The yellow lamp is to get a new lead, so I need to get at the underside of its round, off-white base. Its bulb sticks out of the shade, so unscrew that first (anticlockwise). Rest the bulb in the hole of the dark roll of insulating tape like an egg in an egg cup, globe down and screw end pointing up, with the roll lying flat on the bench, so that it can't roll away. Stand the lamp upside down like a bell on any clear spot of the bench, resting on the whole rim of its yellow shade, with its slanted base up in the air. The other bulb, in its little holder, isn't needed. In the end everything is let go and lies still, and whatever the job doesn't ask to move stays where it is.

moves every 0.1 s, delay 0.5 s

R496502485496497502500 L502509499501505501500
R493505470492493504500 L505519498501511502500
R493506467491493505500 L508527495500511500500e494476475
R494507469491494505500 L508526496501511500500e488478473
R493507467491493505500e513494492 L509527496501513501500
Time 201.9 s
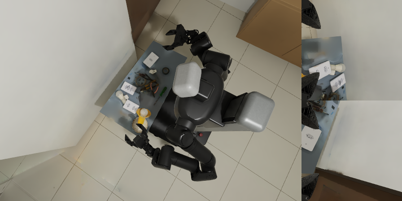C581 R521814413422559521525499597093e618804342 L463811254441555559570500571093e582775196

R494507469491493504500e517493497 L507526496500511501500
R497509470492493503500 L506526496501511501500e483497486
R494508467491492504500 L506524498502512502500e479500485
R493507467491493504500 L507526495500511500500
R493507468491493504500e513494498 L506524496500512501500
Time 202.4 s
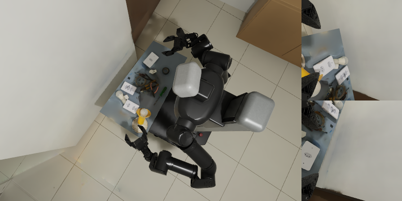C581 R516816396415552502512516598093e619804336 L465821253452551572584502554093e578769188

R492507464490492505500e517492501 L505523497501513502500
R495509469491493503500 L505524497501511501500
R494509467491493504500 L505524497501511502500
R492507465491492505500 L505524497501512502500
R493508466490493504500e513494507 L504523497501511501500
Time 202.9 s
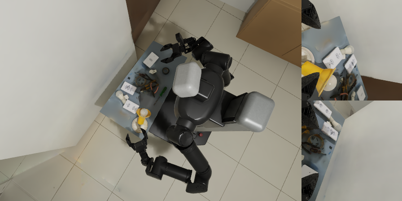C581 R513819380412544482497531595093e623802332 L469832252467548581594504535093e569770183

R493506466491493504500e515494511 L504523498501511502500
R496510465491492503500 L505524498501512502500
R494507466491492504500 L505523498501511502500
R493506467491492505500e504499510 L503521502501511502500
R492506466490492505500e505499515 L504520506501512502500
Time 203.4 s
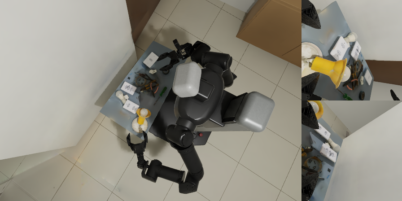C581 R508821363412532465481545587093e627799331 L472843251484545588599507514093e558777183

R495509469491493503500 L502518507501511502500
R496505480495496502500 L501512505501506501500
R496502484496497502500e503499514 L501509506500505500500
R496502484496496502500e504498519 L503508507500506500500
R498505484496495501500 L501507508501505501500
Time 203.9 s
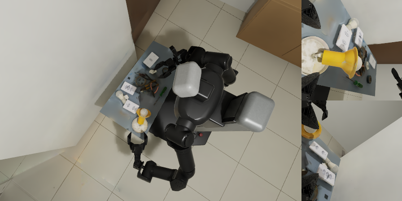C581 R505824346416518448465556575093e630798336 L475854251502543590599512492093e546784185

R497503487497497502500 L501507506501504501500
R497502489497498502500e502499512 L501505505500504501500
R498502491497498501500e503498516 L501504504500503501500
R500503493 L501503503500503500500
R499501494499499500500 L501504503
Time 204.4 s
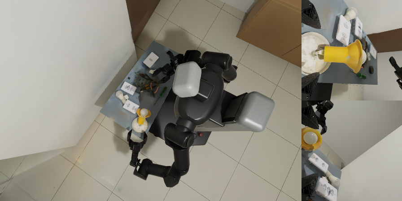C581 R503826337420510441458560568093e631798341 L476859254511542590597514482093e538789189

R499501495499499501500 L500503503500502500500
R498501495499499501500e501499511 L501503502
R498501495498499501500e501498513 L501503502500502501500
R500501495 L501502502
R500501497
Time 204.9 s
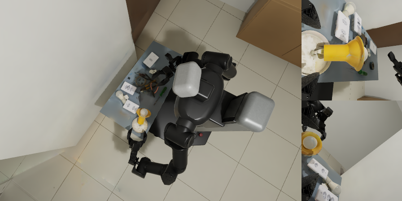C581 R503827333421507439455562564093e631798345 L476860256515542590596514477093e534791191

hold
hold
hold
hold
hold
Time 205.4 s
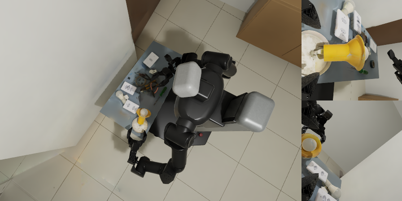C581 R502827331422504438453563562093e631798348 L476861257517542589595515475093e533792192

L505504511500500500488
L508507521500500500488
L509506523501500499490
L507505518501499499495
L504503512
L503502509
L502503508
L502503509
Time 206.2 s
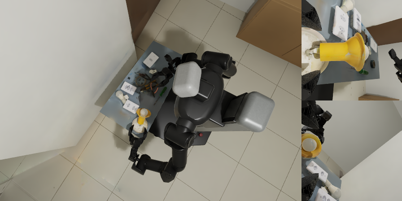C581 R502827331422504438453563562093e631798348 L478864262517542589596515475084e534793194

L501502507
L501501506
L501501505
L501501505
L501501505
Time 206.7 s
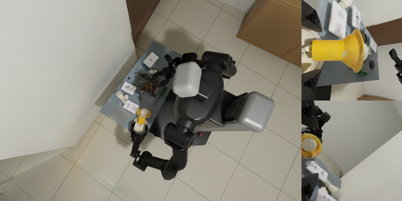C581 R502827331422504438453563562093e631798348 L480866269517541590596515475081e536795196

L501501505
L500500503
hold
hold
hold
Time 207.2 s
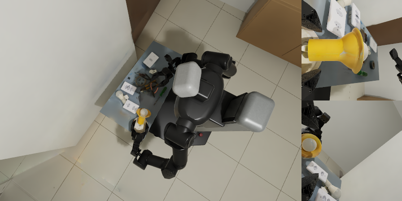C581 R502827331422504438453563562093e631798348 L481867271517541590596515475081e536796197

L499500500500500501460
L500500500500500501460
L500500500500500500460
L500500500500500500460
L500500500500500500460
L500500500500500500460
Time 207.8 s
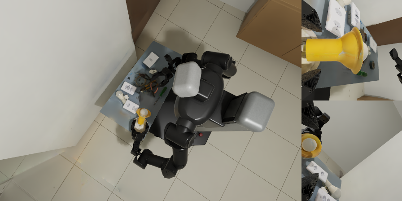C581 R502827331422504438453563562093e631798348 L481867272517541590596515475075e536796197

L500500500500500500460
hold
hold
hold
hold
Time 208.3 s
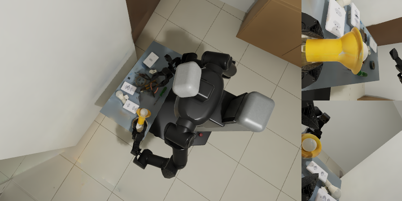C581 R502827331422504438453563562093e631798348 L481867272517541590596515475052e537796197

L500485502500500503490
L500471505500501507490
L498466512500503513490
L497469517500503517490
L497472523500503518490
L497474527501503519490
L496474529501503519490
L497475529501503519490
L496475530501503519490
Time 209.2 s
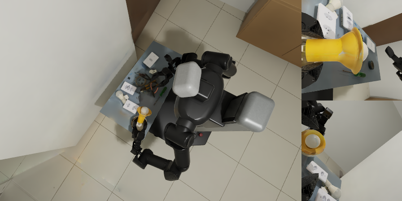C581 R502827331422504438453563562093e631798348 L480856276512545588591530472052e542793194

L497475530501503518490
L496474531501503519490
L496474531501503519490
L498473532502503518490
L498473532502504519490
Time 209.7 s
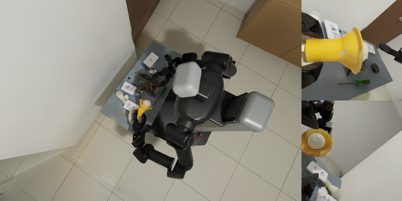C581 R502827331422504438453563562093e631798348 L479846290501549587575558467052e548794196

L498473532502504519490
L497473531501503518490
L499482520501502511490e496501500
L501489509502501503490e494498494
L502498501
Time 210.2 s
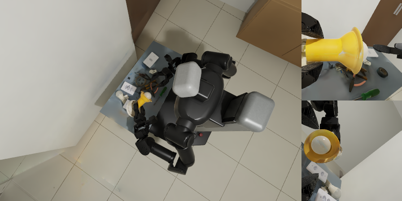C581 R502827331422504438453563562093e631798348 L477837303490549587552577462052e551796201

L502497502
L501496502
L501496502
L500498501
hold
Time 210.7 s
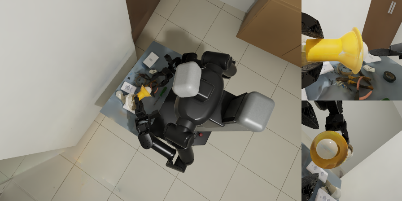C581 R502827331422504438453563562093e631798348 L476830312484547587535585461052e551798203

hold
hold
R492500491500499500483
R485499484500499500483
R484498482500500500486
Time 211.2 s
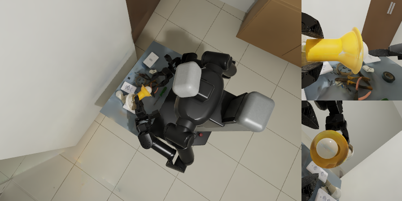C581 R502827331422504438453563562093e630798348 L476829312484546587535585461052e551798203

R487499486500500500494
R492498490e496501508
R493499493e498500511
R495501493
R494500493
R495500494
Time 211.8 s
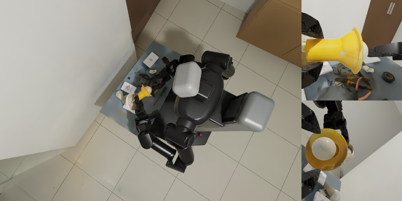C581 R496827325422504437453563562076e627800347 L476829312484546587535585461052e550798203

R495501495
R496501496e498500507
R496500496e498500509
R497500495
R498500496
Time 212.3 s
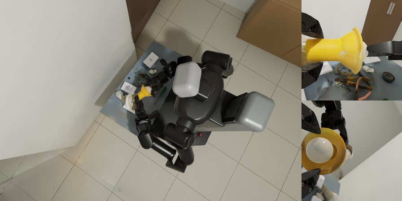C581 R493827322422504437453563562076e625801349 L476829312484546587535585461052e550798203

hold
hold
hold
hold
R499500500500500500460
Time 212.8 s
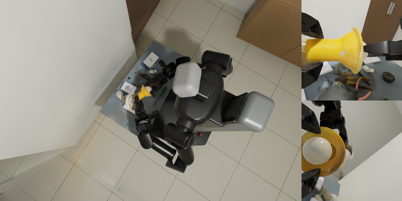C581 R492827320422504437453563562076e624801351 L476829312484546587535585461052e550798203

R498500499500500500460
R499500499500500500460
R500500499500500500460
R500500500518499514460
R500500500536498528460
R502502499540497532490 L502501500
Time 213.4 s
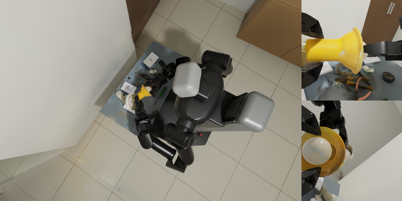C581 R491827320422504437453563562059e624801351 L476829312484546587535585461052e550798203

R502503499540497532490 L502501500
R501503499540497531490
R500501500540498531490
R500500501541498533490
R500500502541497533490
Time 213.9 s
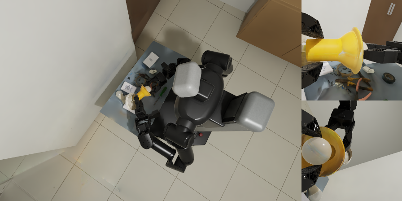C581 R491827320422504437438513578059e624801352 L476829312484546588535586462052e550798203

R499500503540497532490
R499499504540498532490
R499497504541498533490 L502499501
R499495503542497535490 L502498502
R501495504527498523490e510494509 L502499501
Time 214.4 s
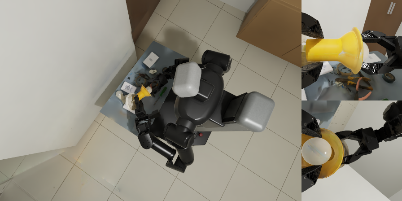C581 R492828319422505437457424548059e619802355 L476829312484546587535585461052e550798203

R503494504511499510490e509495508
R504495503
R504496503 L498501499
R504496504 L497501499
R503496504 L497501499
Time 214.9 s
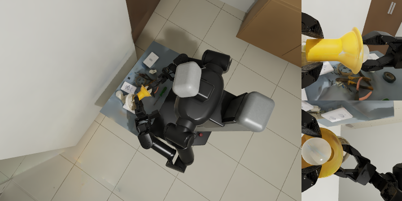C581 R492829320422505437500400491059e618803356 L476829312484546587535585461052e550798203

R502496503 L497501499
R501496501 L498500499
R500497501
R500497501
R500498501
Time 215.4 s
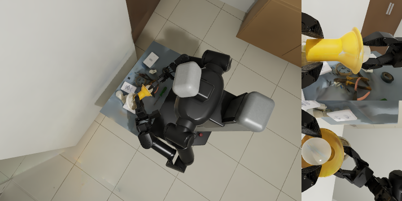C581 R494828322423505437505401485059e621801358 L477829312485546588535585462052e551798203

hold
hold
hold
hold
hold
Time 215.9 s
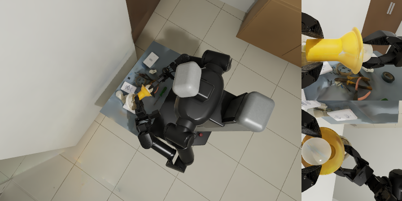C581 R494827322423505437506401486059e622800358 L477829312485546587535585461052e549798202

R509499507 L489501490500501502490
R517499514 L478502479499501503490
R518501514 L475503477
R519501515 L485502479497502507490
R523500517499500500490 L493502479495504513490
R521501517497501499490 L499503478493505515490
R518501514495502499490 L503502480493505516490
R513501511492502499490 L504501481493505517490
R509502508490502499490 L504501480493505517490
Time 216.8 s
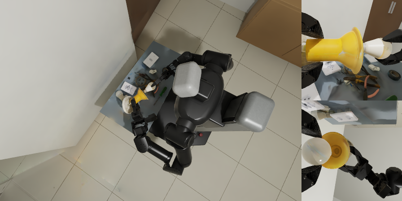C581 R500826327422504437506401486059e626798361 L470829305484546587530586460052e546796199

R507502506490503500490 L503500480493506517490e513487488
R506502505489503500490 L503501480493505516490e514487489
R505502505488503499490e500500500 L504501481493505516490
R505502504488502499490e500500501 L505502481493505517490
R506502504489502499490 L504504482493505517490
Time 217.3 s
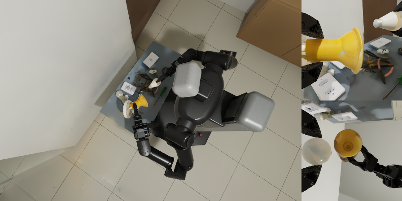C581 R509825335421496439506400498059e632794363 L470830294476551583496584447052e549791193

R505502504489502500490 L505507483494505516490
R505501504489503500490 L504509485494505516490
R505501504488503499490 L505511485493505516490
R505501504488502499490 L507512487493506516490
R505502504489502500490 L508513487493506515490
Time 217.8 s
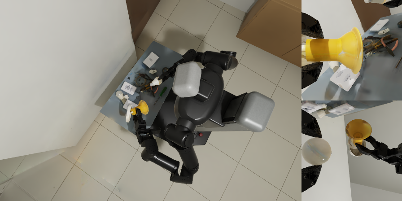C581 R512824337418485444507402516059e632794362 L471831286469553579467572439052e556786189

R505501504489503500490 L508513487494505515490
R505501504488503499490 L507514486494505515490
R505501504488502500490 L508515485493505515490e510485495
R505502504488502500490 L507515485493505515490
R504501504488503500490 L508516485493506515490
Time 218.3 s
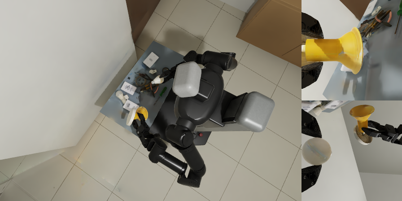C581 R514824340416474452508407535059e631795361 L471836277460551576441548436052e566778187

R505501503488503500490 L506515485493505516490
R505501503489502499490 L505518486494504514490
R505502504489502499490 L505520488495504512490
R505502503490502500490 L503521492497502507490e489504496
R503502501492501500490 L501519497e485503493
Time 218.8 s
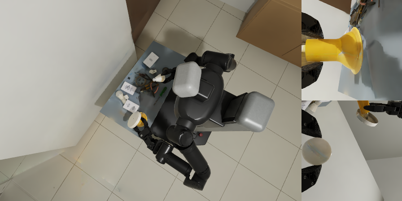C581 R517823343414464464512418556059e630796358 L473842269451546574422515440052e571772185

R502501501494501500490 L502516500
R501501501495501500490 L501512500
R501501500497501500490 L501507499
R501501500497501500490 L500506500e490499493
R501501500496500499490 L500506500e487498492
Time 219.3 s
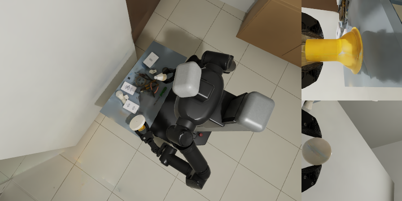C581 R520823345413458474514428568059e629797356 L474850265447542574418497443052e571772186

R502501500496500499490 L502506501
R502501500497501500490 L502506501
R502501500496501500490 L500505500
R502502499496500500490e500499503 L500505500e490500495
R501502499497500499490e500499504 L500505500e489498494
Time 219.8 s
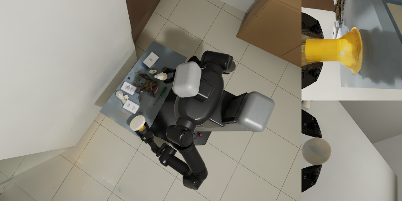C581 R520823347413456478515433573059e629798356 L474854264447542574418497443052e567774184

R500502499 L501503500
R501501498
R500501498
hold
hold
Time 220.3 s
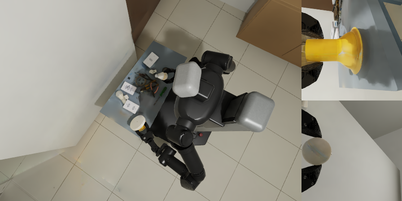C581 R521822347412455483516438577059e629798356 L474857265448543574418497443052e564774183

hold
hold
hold
L501501500500500501530
L501501500500500501530
L501501500499500500527
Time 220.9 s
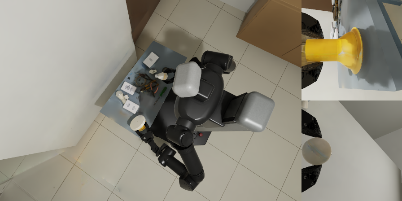C581 R521823347412456482515439577059e629797356 L474857264448542574418497443052e563774182

L501502499499500500513
hold
hold
hold
hold
hold
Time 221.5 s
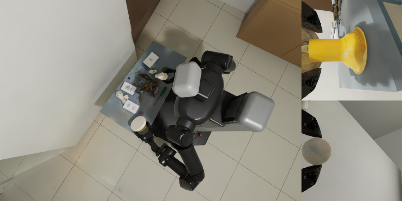C581 R521823347412456482515438577059e629797356 L474857265447542574418496443081e563774182

hold
L508494489
L516487478
L520486472
L512492483e501480490
L519494492501501496500e498479489
L531491497502503493500
L523495498501502494500
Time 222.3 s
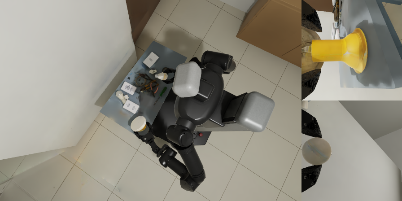C581 R521823347412456482515439577059e629797356 L478855261447542574418496444081e564770181

L518498509501503494500
L522500520502504491500
L528501526503504489500
L528501527503505490500
L528501527503505490500
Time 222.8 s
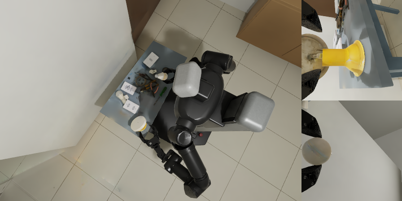C581 R521823347412456482515439577059e629797356 L488851256451544576416502445081e566760177

L528501526503504489500
L518499518502503493500
L517499518502503494500e490501496
L522501523503504491500
L528501527503505489500
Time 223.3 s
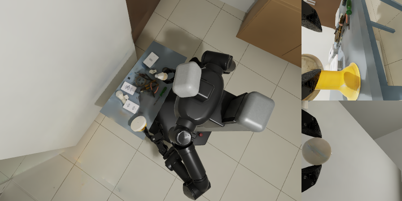C581 R521823347412456482515439577059e629797356 L501852267465548580414518452081e565758175

L517499518502503494500
L515496520503503493500
L519496526503504489500
L518493529503505490500
L509483535504506488500
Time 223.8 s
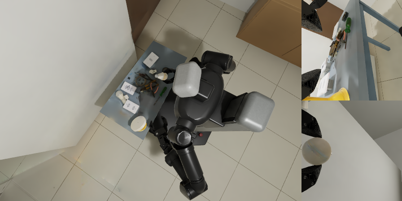C581 R521823347412456482515439577059e629797356 L511853277477550584415532457081e561759174

L502474542505506485500
L493465548505507487500
L490464548505507487500e458532512
L488463548506507487500e456536519
L489465546505508486500
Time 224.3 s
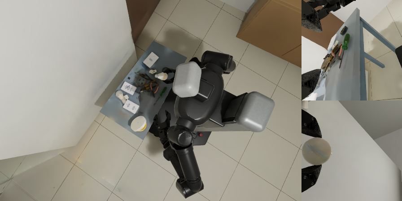C581 R521823347412456482515439577059e629797356 L520851289492549587420549465081e555764174

L488465547505507486500
L486465547505506487500
L488465547505507486500
L488466547505507486500
L491480529503503493500
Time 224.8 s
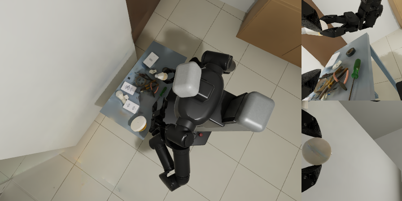C581 R521823347412456482515439577059e629797356 L518834314519540590438575480081e536781183

L496494510
hold
hold
hold
L506503513500502499492
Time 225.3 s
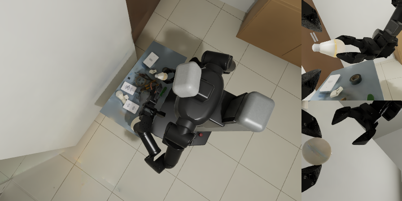C581 R521823347412456482515439577059e629797356 L512818335535527590455589491081e519796202

L510505523500504499492
L510504524500504500493
L508504520500503501500
L506503513
L505502510
L504503509500501500500
L503502509
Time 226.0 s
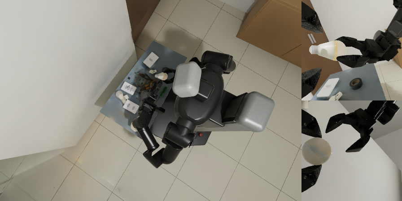C581 R521823347412456482515439577059e629797356 L515819341538527588456589492075e517799209

L502502507
L503502506
L502502505500501500500
L502501505
L501501505
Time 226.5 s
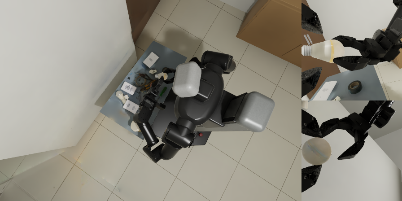C581 R521823347412456482515439577059e629797356 L518821347541527587455589494073e515802215

L502502504
L501502503
hold
hold
hold
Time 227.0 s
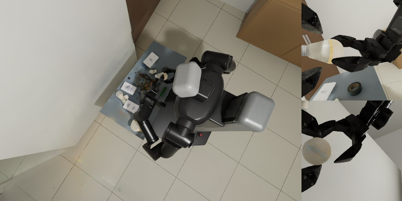C581 R521823347412456482515439577059e629797356 L519821350542526587455589494073e515803218

hold
L499500500500500500460
L500500500500500500460
L500500500500500500460
L501499500500501500460
L501499500500501500460
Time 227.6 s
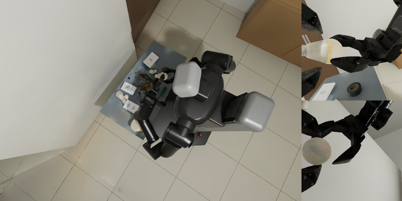C581 R521823347412456482515439577059e629797356 L520822351542526587455589494073e515803219

L501499500500500500460
hold
hold
hold
hold
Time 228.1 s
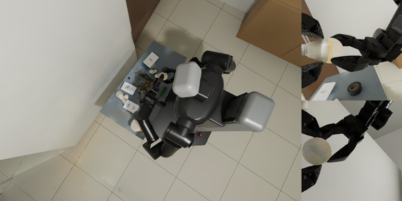C581 R521823347412456483516439577059e629797356 L519822351542527587455589494050e515803219

R501500500500500500525
R501500500500500500525
R500500500500500500523
R500500501500500500511
hold
hold
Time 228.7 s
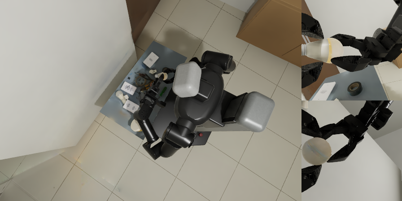C581 R521823347412456483516439577060e629797356 L519822351542527587455589494050e515803219

hold
hold
hold
hold
R513506503
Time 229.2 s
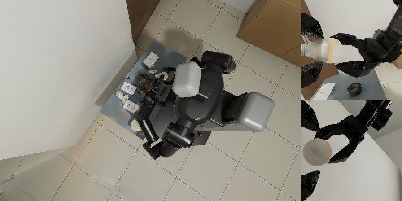C581 R521823347412456482515438577084e629797356 L520822351542527587455589494050e515803219

R527513505
R527516505
R527509508
R530502511
R526490514 L501505506502504505490
R520479515e521479517 L502509513504509510490
R513481512e516482516 L502505512503508508490
R511481509 L502505511503507508490
R511474512 L503508512504508510490
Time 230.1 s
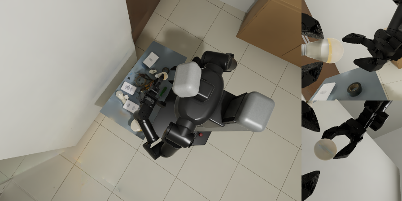C581 R533827351412455483516439577084e632795359 L520822351542527587455589494050e515803220

R511474513 L503506513504508509490
R512474512 L503506513504508509490
R512472514 L503508514504509510490
R511475513e511474518 L504507512503508509490
R506487505e505484514 L504508514504509511490
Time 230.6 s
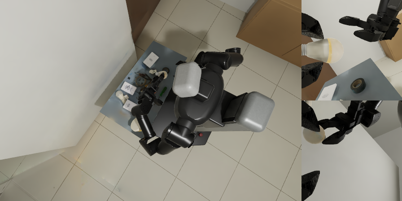C581 R542817358412456483516439577084e640786366 L520826356548529583442581505050e509803226

R502497499 L504511517505511513490
R501500498 L504511518505512514490
L504512518505513514490
L505512518505513514490
L506513517505512514490
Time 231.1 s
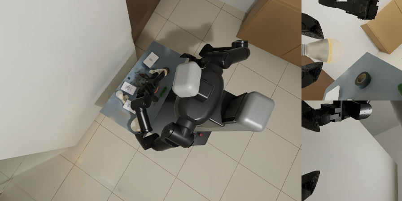C581 R547804366412456482516438577084e647775372 L521831363555533577429567522050e500800235

L510513514505512514490
L513515511505512514490
L515515509505512514490
Re498498505 L516516507505512514490e492490517
Re498498506 L510508504503508508490e492492511
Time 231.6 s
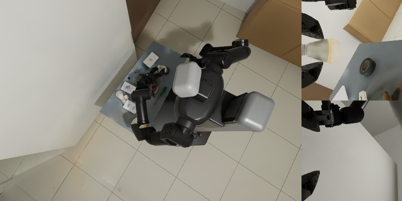C581 R547804365412456482515439577084e647773373 L522837371560540569422546542050e494796245

L507509503502507507490
L508510505503507509490
L511509505503507509490
L507504503502504505490
L504504502501504503490
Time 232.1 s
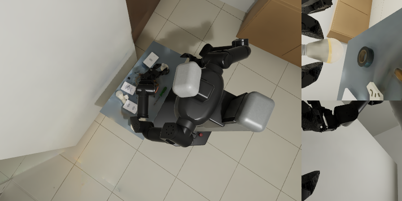C581 R547804365412456482515438577084e647773374 L529845376563550560424522562050e491793255

L504505502501504504490
L504504503502504505490
L504503503502503504490e495494506
L503503502501503503490e495493506
L503503501501503504490
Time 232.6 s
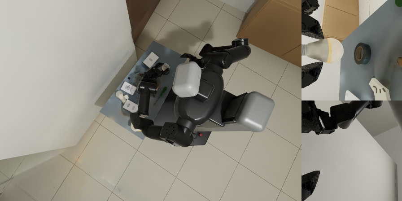C581 R547804365412456482515438577084e647773374 L532848378562555556429510570050e490791259

L503503502501503504490
L504502502501502503490
L502501501
hold
hold
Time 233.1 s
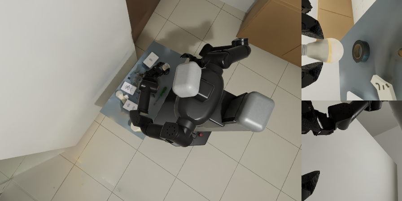C581 R547804365412456482515438577084e647773374 L534851379561558554432503573050e490790262

hold
L500509499
L499517498
L500520497499501499490
L501511498
L500509499
L500509499e498497503
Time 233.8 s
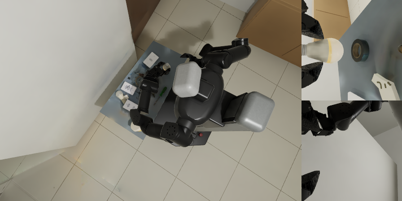C581 R547804365412456482515438577084e647773374 L535852380561559554433500575050e490789263

L501511498e498497503
L499509499
L500505500
L500504500
L501505500
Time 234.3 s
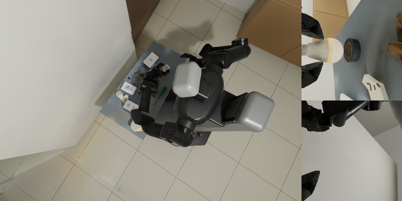C581 R547804365412456482515438577084e647773374 L535859379562558553434501575050e492790264

L501506499
L501505499
L501504500
L501503500
L500503499
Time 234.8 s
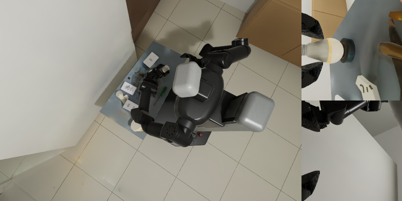C581 R547804365412456482515438577084e647773374 L534862379561559553434501575050e492790265

L500503498
L500503498
L500502498
L500502499
hold
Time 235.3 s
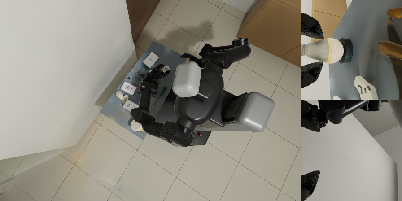C581 R547804365412456482515438577084e647773374 L535863379562558553434501575050e493790265

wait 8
L500501499500500500531
L500501499500500500531
L499501499500500500528
L499497502501500500513
L500496502
L500497502
L499498502
L499499501
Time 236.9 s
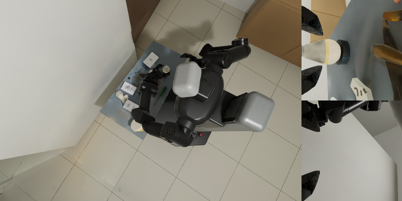C581 R547804365412456482515438577084e647773374 L535864378561559553434502575077e493791265

hold
hold
L490480492
L480461483
L474450482
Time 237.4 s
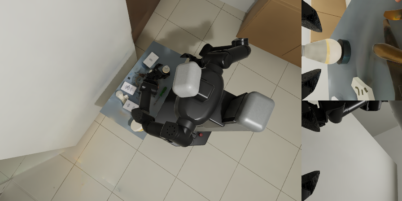C581 R547804365412456482515438577084e647773374 L535864379561559553434501575080e492790264

L478448482
L488468490
L496490498
L502501498
L502501498
L502501498
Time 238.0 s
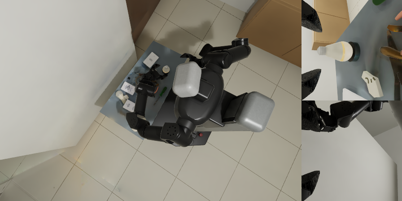C581 R547804365412456482515438577084e647773374 L526846371562559553434502575080e484786256

L501502498
L501502499
hold
hold
hold
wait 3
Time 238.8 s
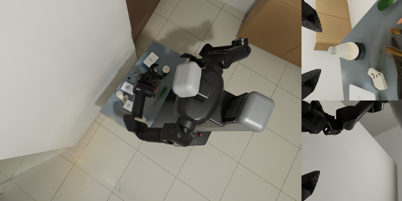C581 R547804365412456482515438577084e647773374 L525843371561559553434501575080e481784253

hold
hold
hold
hold
hold
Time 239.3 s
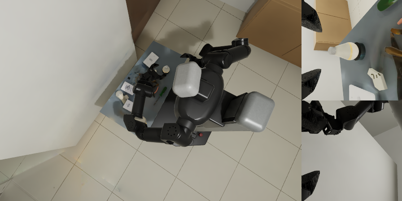C581 R547804365412456482515438577084e647773374 L525843371561558553434501575080e481784253

hold
hold
hold
hold
hold
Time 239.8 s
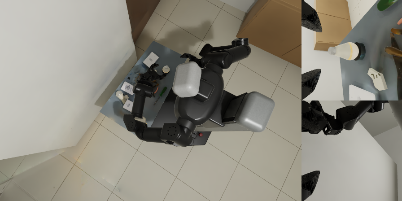C581 R547804365412456482515438577084e647773374 L525843371561558553434501575080e481784253

done
